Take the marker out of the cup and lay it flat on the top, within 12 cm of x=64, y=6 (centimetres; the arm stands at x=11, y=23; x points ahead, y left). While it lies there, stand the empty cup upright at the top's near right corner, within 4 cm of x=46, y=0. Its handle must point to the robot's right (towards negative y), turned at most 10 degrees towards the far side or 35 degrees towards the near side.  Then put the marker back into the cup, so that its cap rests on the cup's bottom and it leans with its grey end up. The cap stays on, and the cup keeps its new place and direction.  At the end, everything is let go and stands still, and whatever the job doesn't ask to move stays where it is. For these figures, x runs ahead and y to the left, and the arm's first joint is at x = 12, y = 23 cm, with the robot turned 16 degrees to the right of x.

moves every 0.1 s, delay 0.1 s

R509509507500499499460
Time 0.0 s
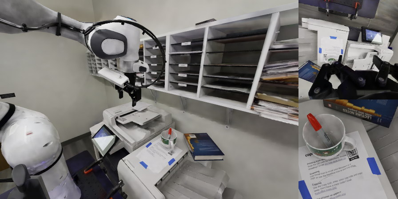C520 R470556385485596526422473556087e387483292

R519519515500498498460
R527528522499497496460
R524526520499496497462
R526528522499496498472
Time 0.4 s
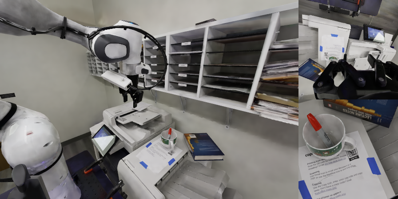C520 R474560388488596526421475556058e390482295

R529528523499495497482
R533529526500495497492
R528522522500496498500
R530523523500496498500
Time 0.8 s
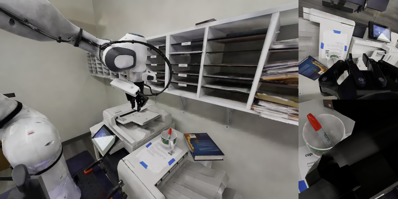C520 R481569393490597524419478554035e397478302

R532523526500496497500
R535526529500495497500
R529522525500496498500
R530524525500496498500
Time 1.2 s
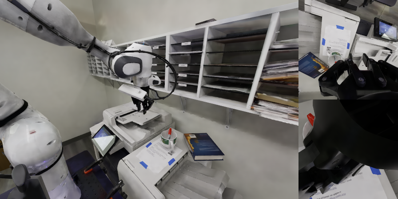C520 R488576399493597523417481552035e405475310

R532526526500496497500
R536528529501495497500
R530523524501496498500
R532525525500496497500
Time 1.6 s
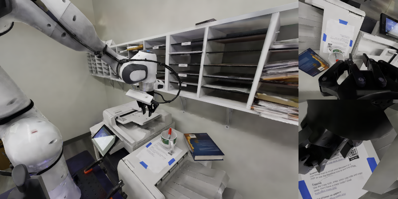C520 R495583404495597523415484550035e412474319

R533526526500496497500
R536528529500496496500
R530524524500496497500
R532526525500496497500
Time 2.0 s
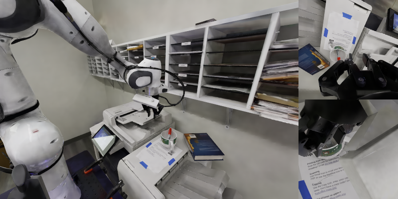C520 R502590410498597523413487548035e419475329

R534527526500496496500
R538529529501496496500
R532524524500496496500
R533526525500496496500
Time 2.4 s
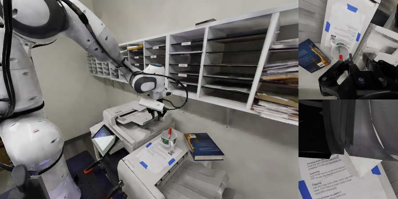C520 R510598416500597523412489546035e426478339

R534527527500496496500
R536530530501496496500
R531525526501497496500
R532527527501496496500
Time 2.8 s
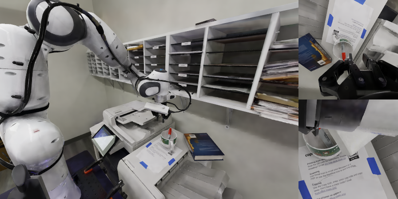C520 R517605422502597523410492544035e432482349

R534528527501496496500
R536529529501496496500
R533525524501497496500
R531524522501497496500
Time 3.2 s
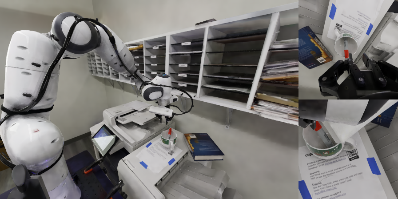C520 R524612428505597523409495541035e437487357

R528521520501497497500
R526518519501497497500
R524515517502498497500
R521513515502498498500
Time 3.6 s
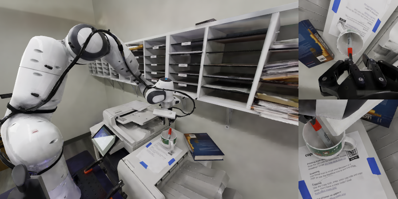C520 R530618432507597522408498540035e442493363

R518511513502498498500
R517509512502498498500
R516508511502498498500
R515508511
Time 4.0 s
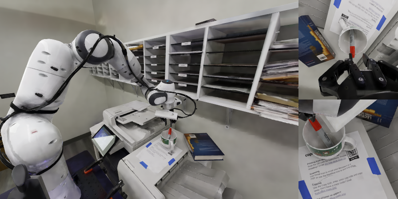C520 R533621434508597522408499539035e444496365

R514508510
R513506509
R511504508
R510503507
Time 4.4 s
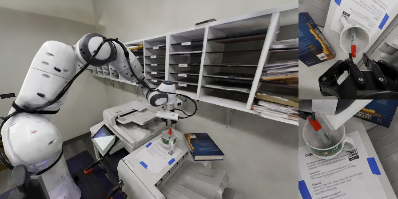C520 R534623436509597522408499539035e446498367

R508502506
R507501505
R507501505
R507501504
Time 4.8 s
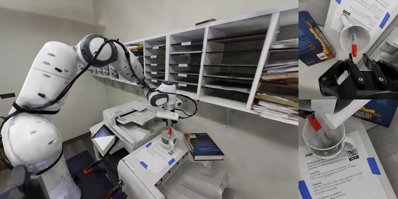C520 R535623436509597523408499538035e446498367

R505501502
R503501501
hold
hold
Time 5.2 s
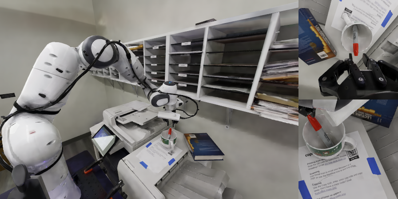C520 R537623437509597524407499538035e447499367

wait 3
R496514498
R493529497
R492534495
R492543494
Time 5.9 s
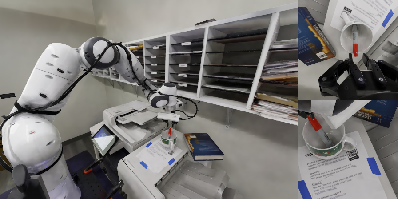C520 R536627438509596525407499538035e448501368

R494543494
R496540496
R498527497
R499522498
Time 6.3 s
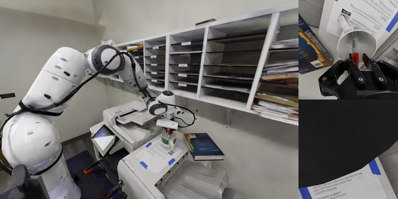C520 R534639436509597524407499538035e452506371

R501517500
R501515502
R502515502
R502514502
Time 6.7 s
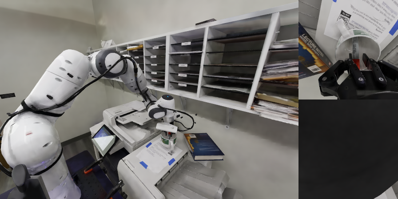C520 R534645436509597524407499538035e454509372

R502513501
R502511501
R502511501
R502510502
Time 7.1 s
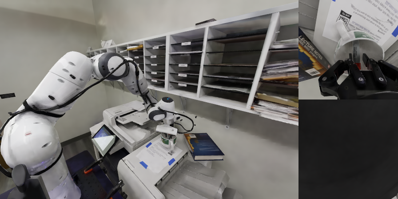C520 R534648436509597524407499538035e455511373

R502508502
R501505502
R501502501
hold
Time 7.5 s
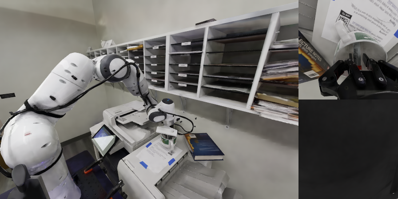C520 R534651436509597524407499538035e456512374

hold
hold
R501500501500500499464
R501501501500500499464
R500501501500500500467
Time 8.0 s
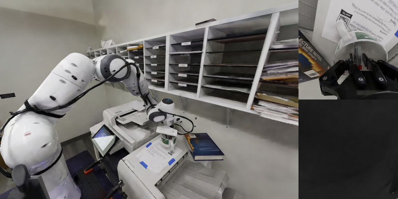C520 R534650436509597524407499538027e456512374

R500502500500500500478
R500502500500500500480
R500503501500500500480
R500486500499500500480
R499469500498500501490
R499453500497501501490
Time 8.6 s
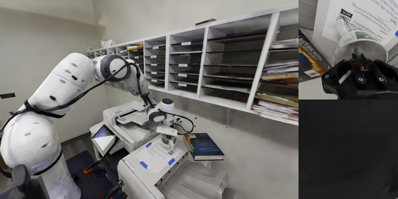C520 R535650436510596524407500538020e456512373

R495439499495501503490
R490432497493501504490
R485431496492502505490
R485449493493502504490
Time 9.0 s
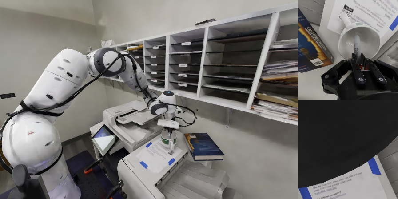C520 R536636439510597523407500537020e452507372

R487469490494503503490
R489486487495503503490
R490496485495503503490
R490498485495502502490
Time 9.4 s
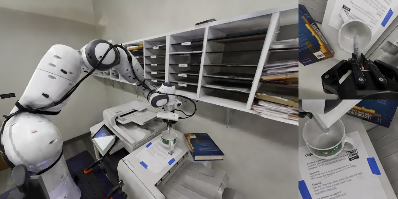C520 R535627440508597522407500537020e447502370

R491497487495502502490
R492495490496502502490
R493494494498502501490
R495494497
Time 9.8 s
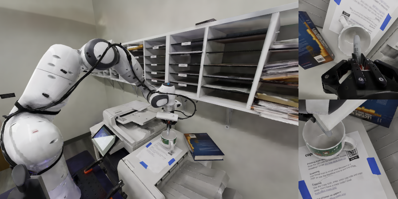C520 R534627437507598518407500538020e447501370

R497496498
R499498499
hold
R501502501
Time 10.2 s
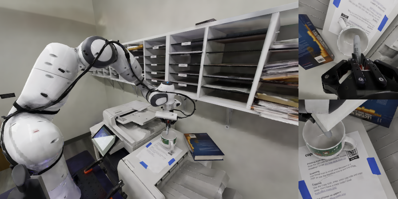C520 R533626436507598517408500539020e445499370

R501502501
R501502501
R502501502
R502501502
R502501502
R502501502
R502501502
R502501502
R502501502
R502501502
R502501502
R502501502
R490505492495500502490
R478510482490501504490
R469512474486502506490
R463513469484502507490
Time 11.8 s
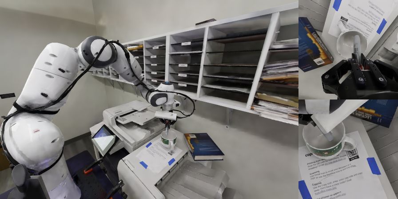C520 R530627434505599512408500538020e445499370

R460512465483503507490
R459510464484503507490
R458509462484503507490
R457508462484503508490
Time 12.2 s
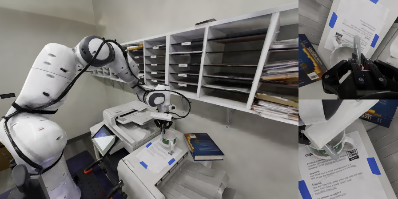C520 R520632427499600496408500539020e442499372

R457507462484503508490
R459511463484503508490
R461515465483503508490
R464519467484503507490
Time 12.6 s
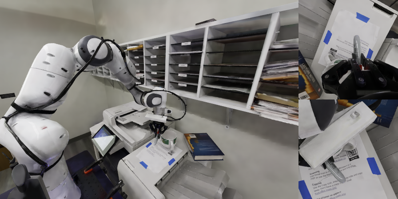C520 R509636417491598480408500540020e439499374

R472530474483503507490
R480538480483503507490
R487542486483503507490
R494533493487502505490
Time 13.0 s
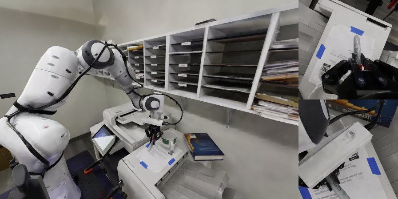C520 R500644410483592466409499542020e439503378

R498530498490501504490
R499525501493501503490
R499521502495502503490
R499518502496502502490
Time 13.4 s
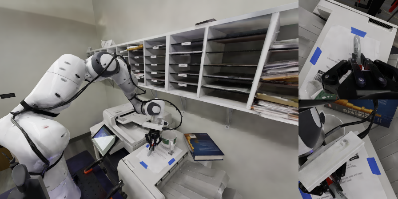C520 R500653408480588457409500542020e442513385

R499516501497502502490
R498513501498502503490
R497511501498503503490
R497507501499503503490
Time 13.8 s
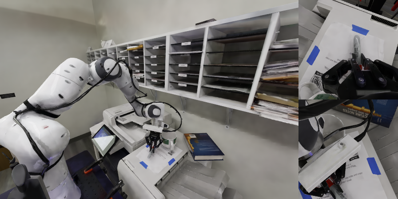C520 R500658408480587454409502542020e443517387

R497507501499503503490
R497508502499503503490
R496508502499503503490
R496506502499503503490
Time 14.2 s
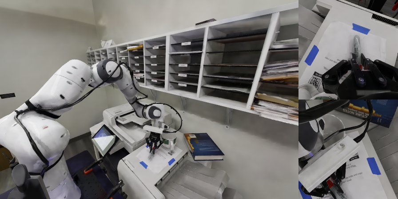C520 R500660408480586453409502542020e444520388

R496504501499503502490
R496502501500503502490
R496502501500503502490
R496502501500503502490
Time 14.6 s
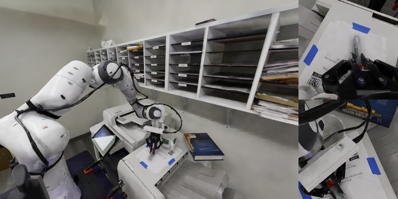C520 R500661408480585452409502542020e444521388

R496502501500503502490
R496502501500502502490
R497502501
R497501501
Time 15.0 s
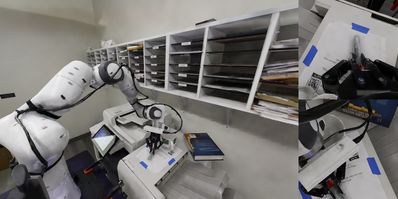C520 R500661408478585452410501543020e445521388

R497501501
R498501501
R498501501
R499501501
hold
R499501500501500500516
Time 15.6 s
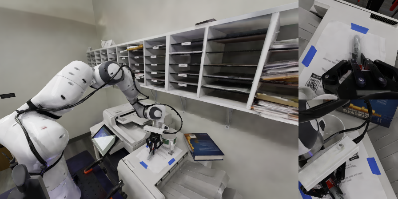C520 R500661408477585452410500544020e445521388

R499501500501500500516
R499500500501500500516
R500500500501500500508
R502478500502500499500
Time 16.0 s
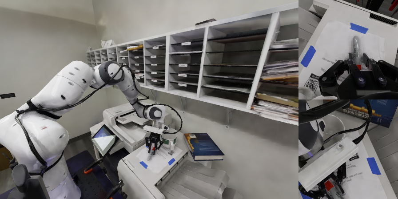C520 R499662408477585452410500544036e445521388

R503457501503501499500
R515440505508503496500
R525428506513505494500
R532434506515505493500
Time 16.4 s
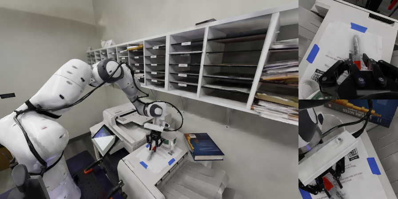C520 R502655411478587456411500545036e445518386

R536447505515505493500
R536463505515504493500
R537474506514503493500
R539479508514502493500
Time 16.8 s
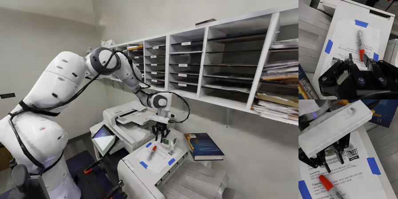C520 R514640415482593469414501552036e445509379

R540480509513501493500
R543478512513501492500
R545476513513501492500
R543477513513501492500
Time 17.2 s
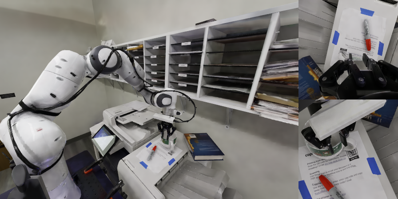C520 R525637418488597481417500556036e448507376

R532480510510499494500
R528483508509499495500
R524485508508499495500
R522486509508498495500
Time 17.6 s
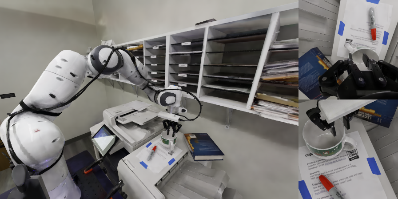C520 R535633420493599490419500559036e450507375

R520487507507498495500
R518488506506498496500
R516489505505498496500
R515489505505497497500
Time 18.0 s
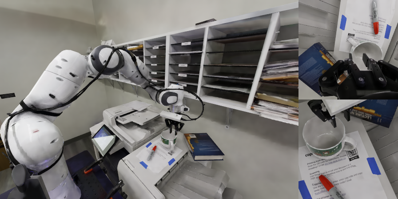C520 R539631422496600495420500560036e451507374

R514490505504497497500
R515490504504497497500
R514491504504497496500
R512493503504497497500
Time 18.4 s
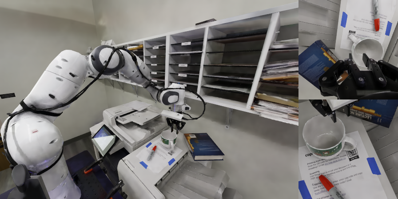C520 R542629423497600497421499561036e452508373

R509495502503497497500
R507495501502497498500
R507495501502497498500
R506495501502497498500
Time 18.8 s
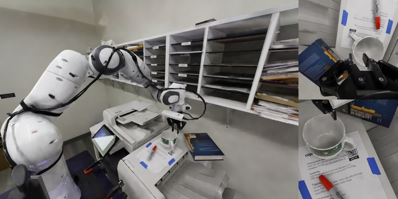C520 R543629424498600498421499561036e452508373

R505496501502497498500
R503497500
R501497500
R499498499
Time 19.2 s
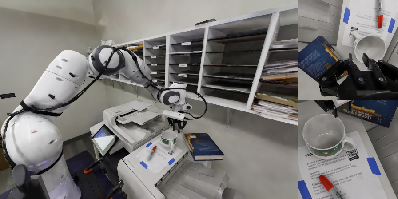C520 R545628424500600500419500559036e452508373

R498498500
R498498500
R498498499
R498498499
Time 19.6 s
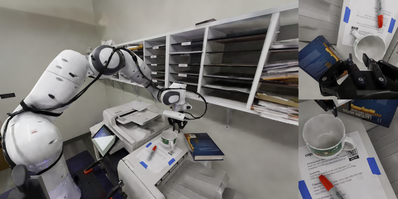C520 R545628424500600500419500559036e452507373

R498499498
R497500498
R497501498
R498501499
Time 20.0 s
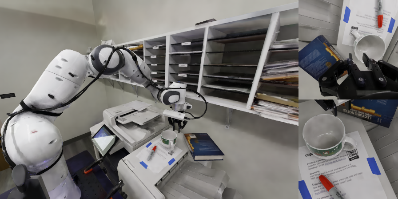C520 R545628424500600500419500559036e452507372

R499500499
hold
hold
R500515500
R500527500
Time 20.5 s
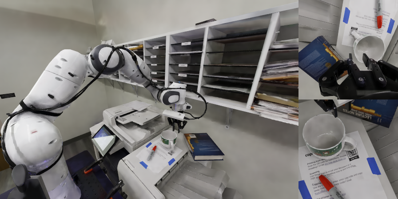C520 R544628424500600500419500559036e452507372

R500536500
R503533500
R505532501
R506528502
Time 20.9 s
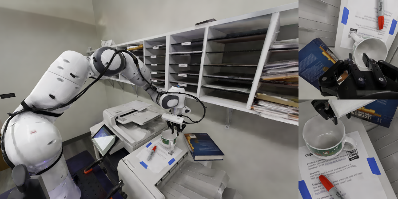C520 R543635423499600501419499559036e453509373

R507525503
R507523503
R507521503
R508519503
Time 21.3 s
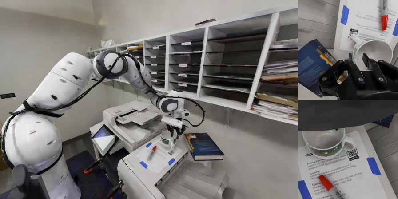C520 R542640423499600500419499559036e455511374

R508518504
R508517504
R508517504
R509515504
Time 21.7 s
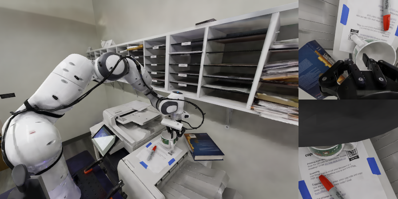C520 R542643423499600500420499559036e455513375

R509512504
R509510505
R509508505
R509508505
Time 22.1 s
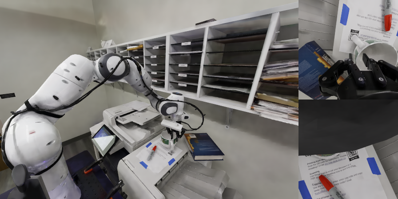C520 R542645423499600500420499559036e456514375

R509508505
R508508504
R506506503
R504504502
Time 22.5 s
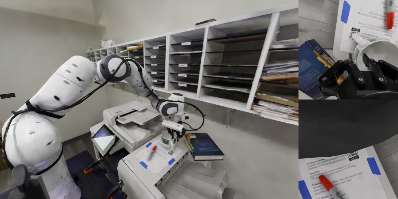C520 R544646424500600500419499559036e456515376

R502501501
hold
R499497499
R499497498
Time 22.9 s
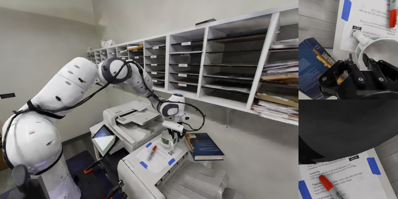C520 R545647424500600500419500559036e457517376

R498497498
R498498498
R498498498
R498498498
R498498498
R498498498
R498498498
R498498498
R498498499
R497498499
R497499499
R497499499
R497500499
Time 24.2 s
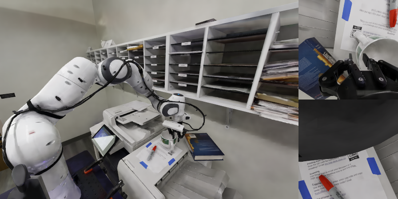C520 R545647424500600501419500559036e457517376

R498500499
hold
hold
hold
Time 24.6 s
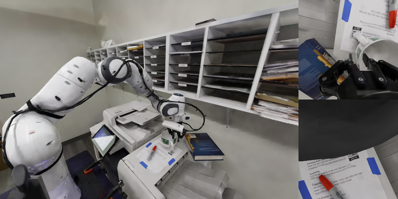C520 R544647424500600500419500559036e457517376

hold
R500500501500500500464
R500500501500500500464
R500501501500500500467
R500501501500500500477
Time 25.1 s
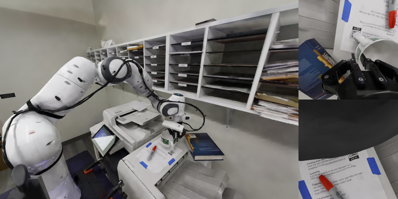C520 R544647424500600500419500559017e457517376

R500501501500500500487
R500502500499500500493
R500503499499500500494
R500504499499500500494
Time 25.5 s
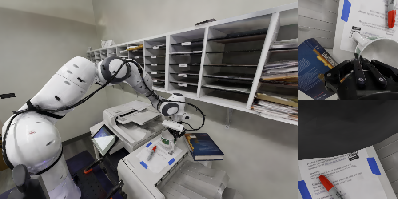C520 R544646424500600501419499559006e457516376

R499488498499495500494
R499471497499490500494
R494460490499484500494
R490452482499480500494
R491459483500485499494
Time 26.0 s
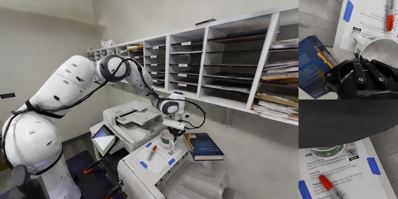C520 R544643424499600500414499551006e456514375

R492468487500490499494
R495479492500495499494
R498486495
R500489497
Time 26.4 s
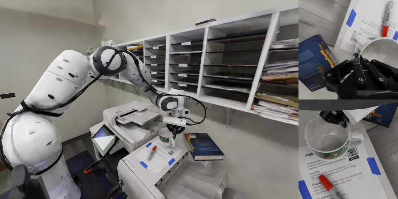C520 R541636420499600500409499542006e453508372

R502489499
R502489500
R502491501
R501494501
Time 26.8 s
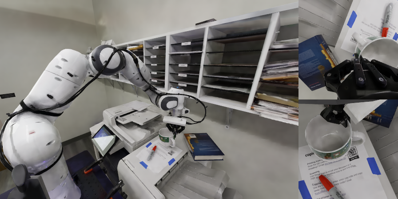C520 R541635420500600499409500541006e453507371

R500498500
hold
R500503500
R500503501
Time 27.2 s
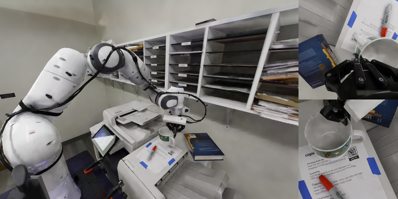C520 R541633420500600499409500541006e452506370

R501502501
R502502502
R502501501
R502501501
R503501501
R503501501
R503501501
R502501501
R502501501
R502501502
R502501502
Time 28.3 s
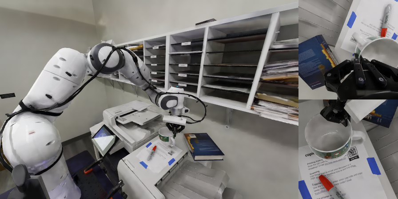C520 R541633419500600500409500541006e453506370

R502501502
R502501501
R502501501
R502502500
R501502500
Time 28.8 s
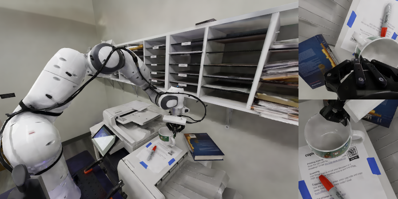C520 R541633420500600500409500541006e453506370

hold
hold
hold
hold
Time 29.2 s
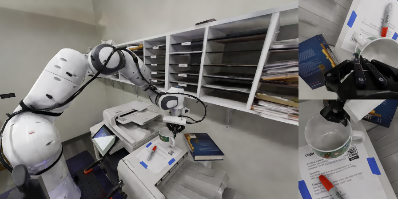C520 R541634420500600499409500541006e453506370

hold
R491499488500497500494
R483499475500493500494
R475498466500491501494
R466496457501488501494
R461492454502486502494
R459489454502486502494
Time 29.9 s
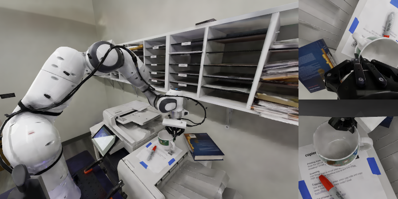C520 R539636412501600498406501535006e452503368

R457488454502486502494
R456488454502485501494
R456489455502486501494
R455489454502485501494
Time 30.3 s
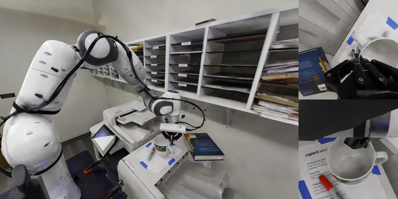C520 R531636401500600498403501525006e449496362

R455490454502485501494
R457490455502486501494
R457495455502486501494
R458500457502486501494
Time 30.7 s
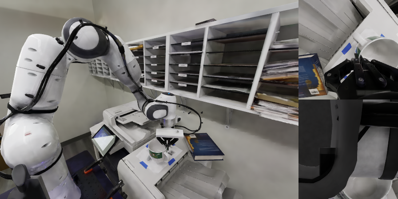C520 R522635389500600498401500513006e445490355

R461503460502486501494
R468502469502489501494
R475507479501491500494
R481509487502493500494
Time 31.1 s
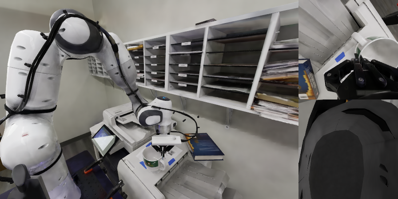C520 R515638379500600498400500503006e443487351

R485512491502494500494
R487513492502495501494
R490514492501496501494
R491514492501497501494
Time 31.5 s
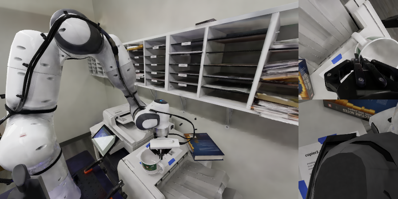C520 R512641378500600499400500499006e444488351

R492513493501497501494
R492512493501497501494
R492511493501497501494
R493509494
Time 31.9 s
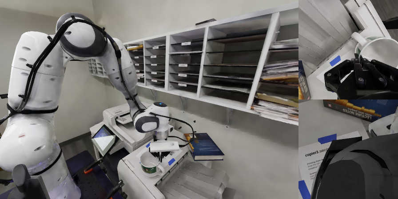C520 R512644377500600498400500497006e446489352

R494507494
R494504495
R494502495
R494502495
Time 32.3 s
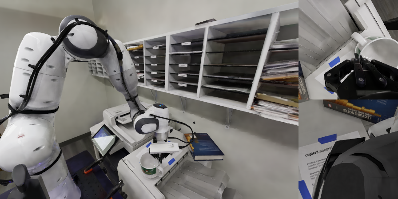C520 R511646377500600498400500496006e447490352

R494502495
R494502495
R494502495
R494502495
R494502496
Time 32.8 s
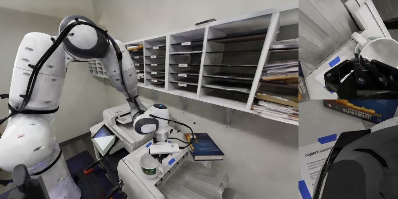C520 R511646376500600500400500496006e447490352

R494502496
R494502496
R495502496
R495502497
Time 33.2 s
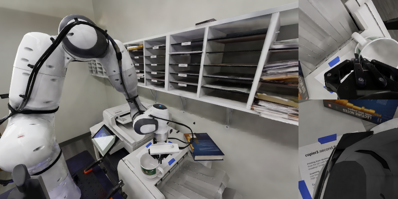C520 R511646376500600500400500495006e447490352

R497501498
R497502499
R498502499
R498502499
R498501499500500500530
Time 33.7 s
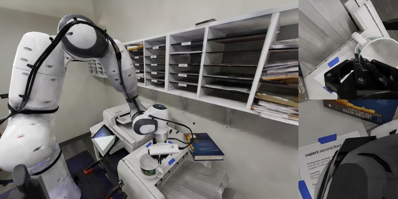C520 R511646376500600500400500495006e446490352

R498501499500500500530
R498501499500500500529
R501498502500500500519
R504477508501502499509
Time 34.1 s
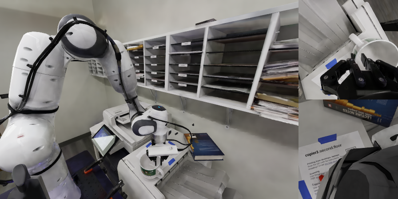C520 R508647374499600499400499494031e446489352

R505458511501503499500
R500453523501509499500
R493454532500516501500
R489466530499515501500
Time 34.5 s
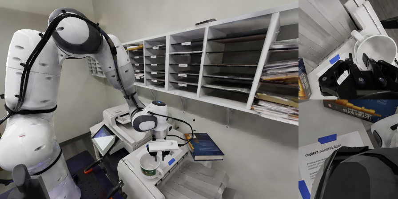C520 R510640378501600501400501498035e443487350

R486481534498517502500
R486492536497518502500
R489498529497516502500
R492501532497517501500
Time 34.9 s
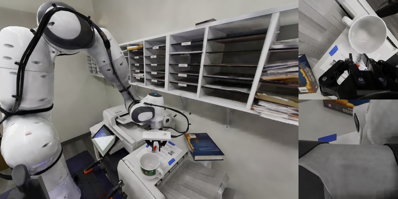C520 R506634389501600503401500513035e437484349

R495502532496517501500
R496504532496517501500
R499504524496512501500
R501505521496511501500
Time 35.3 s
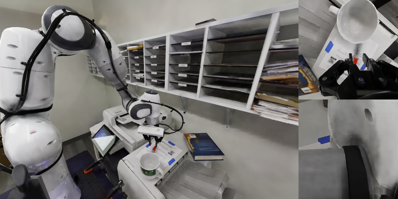C520 R502633398501600503404500527035e436484352

R502505517496510501500
R502504517496510501500
R502503516496509501500
R502503515496508501500
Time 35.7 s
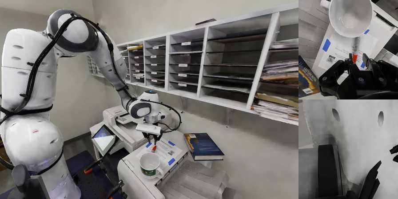C520 R501634403501600503406500535035e435485355

R502503513496507501500
R502503512496507501500
R502503511497507501500
R502503511497507501500
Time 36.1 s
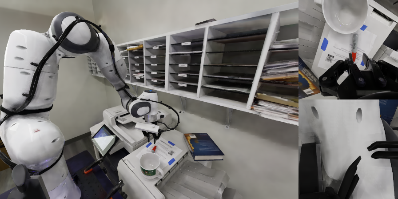C520 R501635406501600503408500539035e435486356

R503502508497505501500
R503502506497504501500
R503502505497503501500
R503502504497503502500
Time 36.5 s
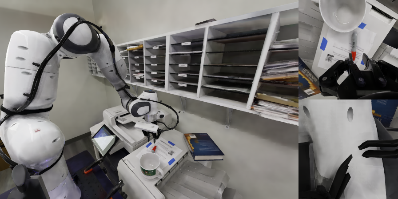C520 R500635408501600503409500541035e435487357

R503502504497503502500
R503501504497503501500
R503501504497503501500
R502501503
R501501501
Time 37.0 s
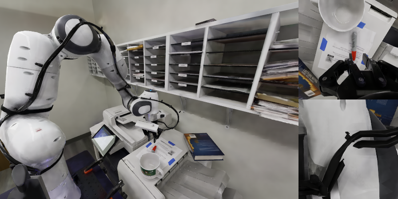C520 R501635409500600501410499544035e435487359

hold
R501500497
R500499497
R500499498
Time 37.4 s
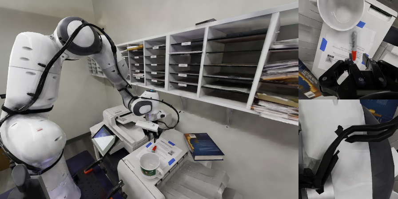C520 R501635409499600500410499544035e436488360

hold
hold
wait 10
R495513497
R492528494
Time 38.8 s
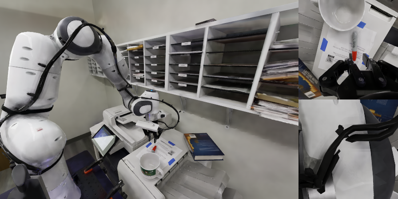C520 R501636409499600499410500544035e436488360

R492532493
R496542496
R500546499502499498500
R503546501502498498500
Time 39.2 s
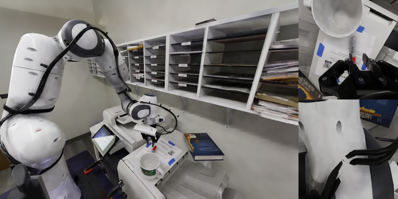C520 R498642406498600498411499545035e438490362

R505536502502498498500
R507532503
R509527505502499499500
R509525506502498499500
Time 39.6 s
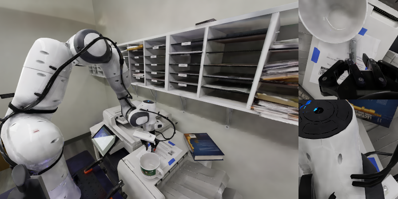C520 R496652405498600498410500544035e442495366

R510524506502498499500
R510522506503498498500
R509521506503499498500
R509520506502499498500
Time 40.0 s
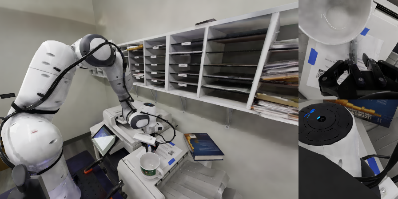C520 R496656405498600498410499544035e444497368

R508519505
R508519506502499498500
R508516506502499498500
R508513505502499498500
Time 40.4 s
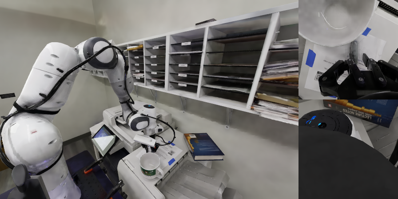C520 R496659405498600498410499544035e445499370

R509511505502499498500
R509509505503499498500
R509508505503499499500
R508508504502499499500
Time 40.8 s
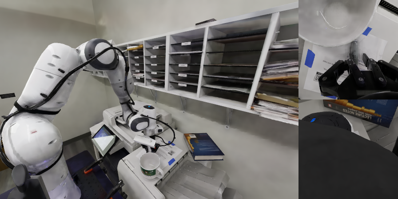C520 R497660406499600498410500544035e446500370

R507508503
R505507502
R502504502
hold
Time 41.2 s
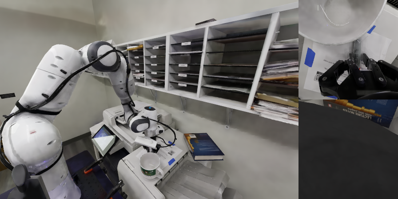C520 R499662406499600499410500544035e447502371

hold
R499497500
R499497499
R499498499
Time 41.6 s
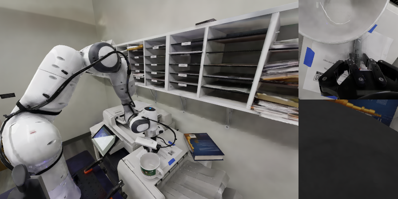C520 R499662407500600500410500543035e448503372

R499498499
R499498499
R499498499
R499498499
R499498499
R499498499
R499498499
R499498499
R499498499
R498498499
R498499498
R498499498
R499500499
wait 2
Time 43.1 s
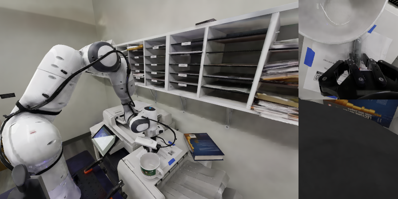C520 R499662406500600500410500543035e447502371

hold
R500500500500500500464
R500501500500500500464
R500501500500500500468
R500501500500500500478
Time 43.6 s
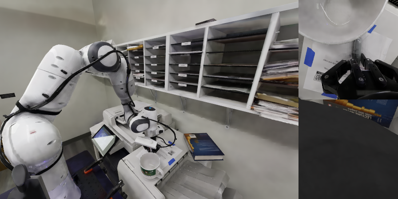C520 R499662406500600500410500543021e447502371

R500501500500500500480
R500502500500500500480
R500479499497501502480
R500456499493502503490
R500435499486503507490
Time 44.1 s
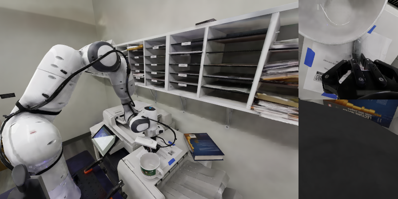C520 R499661406498600499410499543020e446501371

R499422502481505509490
R498419498477506510490
R499422490475507510490
R499437471474507510490
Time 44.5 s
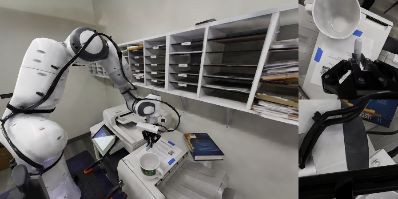C520 R497640405487598483411496546020e438493367

R500451455473507510490
R501470453476506508490
R503483460481504505490
R504492471485503502490
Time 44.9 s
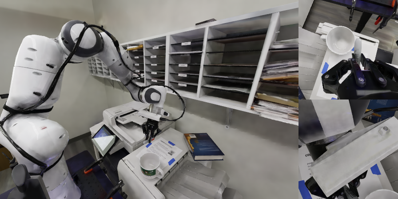C520 R494625394472589464415495552020e436490364

R505496479488502501490
R506498484489502500490
R508498486490501499490
R510498487491501499490
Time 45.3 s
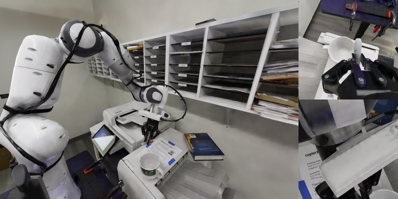C520 R492623388468585458416495554020e436490363

R510498488491501499490
R510498488491502499490
R511499489491501499490
R511500492492501498490
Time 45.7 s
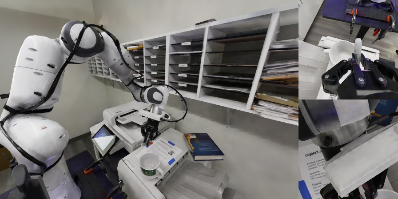C520 R491622385466582455416495554020e437490364

R512500495493501497490
R512500497494501497490
R512500497495501497490
R512500497495500497490
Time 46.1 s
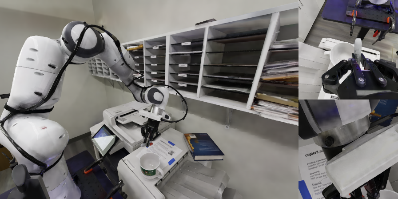C520 R491622384465581453416496555020e437491364

R510501498496500498490
R507501499497500498490
R504501500
hold
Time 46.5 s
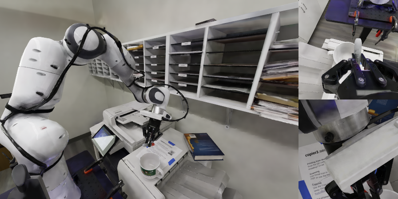C520 R494622383467580450416500555020e438492366

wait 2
R498499500
R498499500
R498499500
R498499500
R498499500
R498499500
R498499500
R498499500
R498499500
R498499500
R498499500
R498499500
R498500499
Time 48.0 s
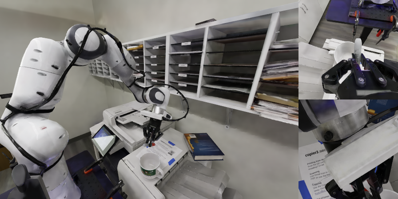C520 R494622383467580450417500555020e438493366

hold
hold
hold
hold
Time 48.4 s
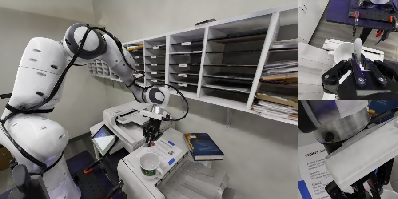C520 R494622383467580450417500555020e438492366

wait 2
R499495487497501502490
R497490473495501504490
R496487466493502505490
R496500463492503506490
R496514464492503506490
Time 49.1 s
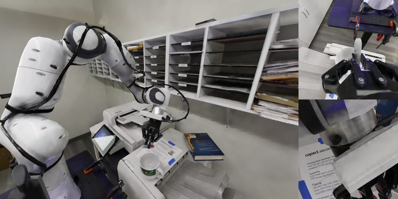C520 R493620377465577446417501556020e438492365

R497520470493502506490
R500532478492502507490
R503540487492501507490
R505544493492501507490
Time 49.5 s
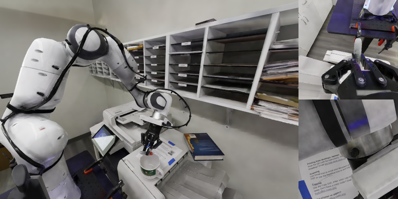C520 R490624369460571443419501558020e440494366

R506537500494501506490
R507534504497501505490
R507530506499502503490
R506526506501502503490
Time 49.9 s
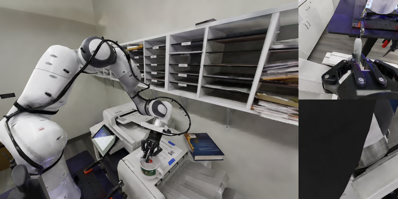C520 R490634367458566437418503557020e444501373

R506525506502502502490
R506523506503502502490
R506523506503502502490
R506522506503502502490
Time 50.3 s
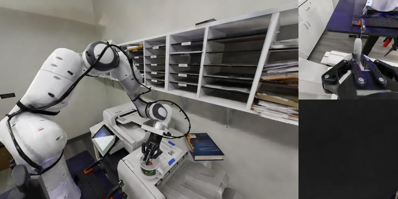C520 R490638367458565437418503558020e446505375

R506522506503502502490
R506522505503502502490
R506520505503502502490
R506517505503502502490
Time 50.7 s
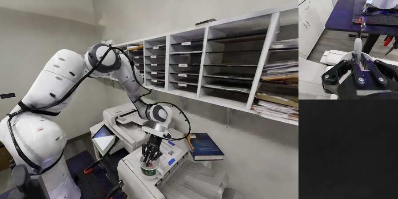C520 R490640367457565437418503558020e447506376

R506515505503501502490
R506513506503501502490
R505512506503501502490
R505511504
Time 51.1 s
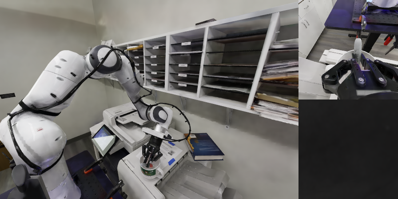C520 R491642367457565437419502558020e448508377

R504508502
R502505501
hold
hold
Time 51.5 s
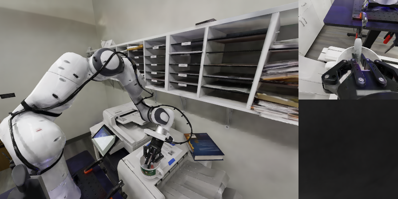C520 R492645368455565439419500559020e449510377

R499497501
R499497500
R498497499
R498497499
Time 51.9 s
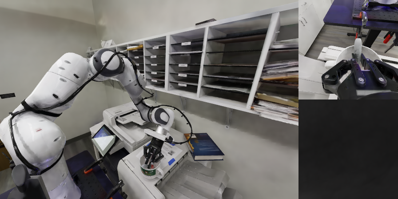C520 R492645368455565439419499559020e450510378

R498497499
R498497499
R498497499
R498497499
R498497499
R498497499
R498497499
R498498499
R499499499
hold
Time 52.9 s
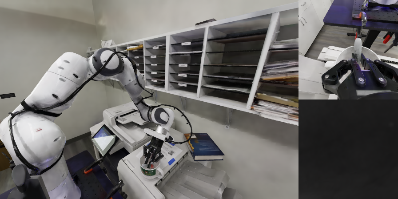C520 R492645368455566439419499559020e449510377

hold
hold
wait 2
R501500499499500499516
R501499499499500499516
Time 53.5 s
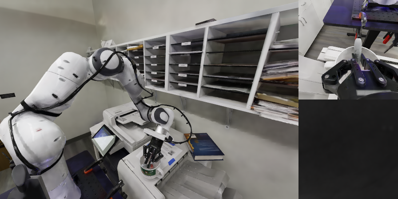C520 R491644368455565439419499559020e449510377

R501499499499500499516
R501499499499500499509
R508478508
R514457518
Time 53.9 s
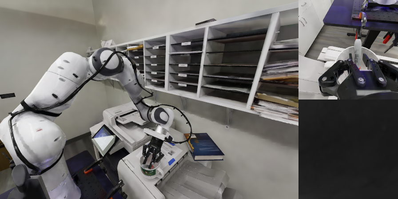C520 R492644369455565439419500559036e449509377

R519437525
R523424529
R517443521
R511466512
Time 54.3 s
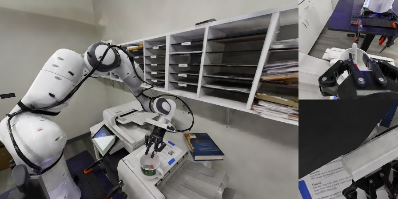C520 R496629375456566439419500559036e447505375

R506487503
R503499498
R503503498
R503503498
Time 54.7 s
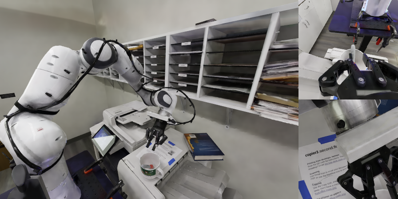C520 R497622377456567440419500559036e445502373

R503503499
R503502500
R504501502
R503500502
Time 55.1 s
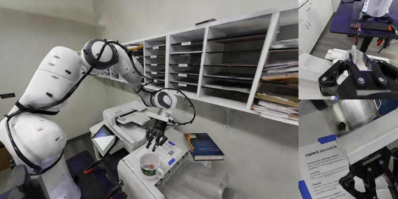C520 R497623376456565439419500559036e446503373

R502499502
hold
hold
hold
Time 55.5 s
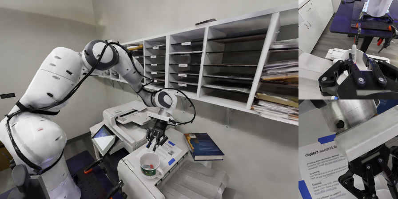C520 R498623377456565438419501558036e446503374

hold
hold
hold
hold
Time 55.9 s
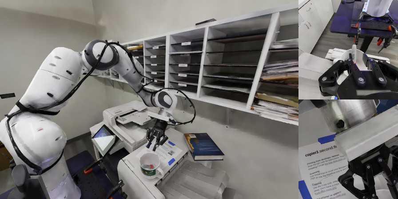C520 R498623377456565438419501558036e446503374

hold
hold
hold
hold
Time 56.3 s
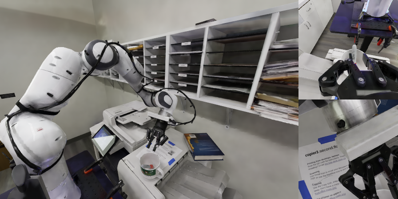C520 R498623377456565438419501559036e446503374

hold
hold
hold
hold
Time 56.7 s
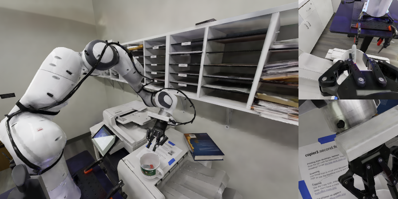C520 R498623377456565438419500559036e446503374

done
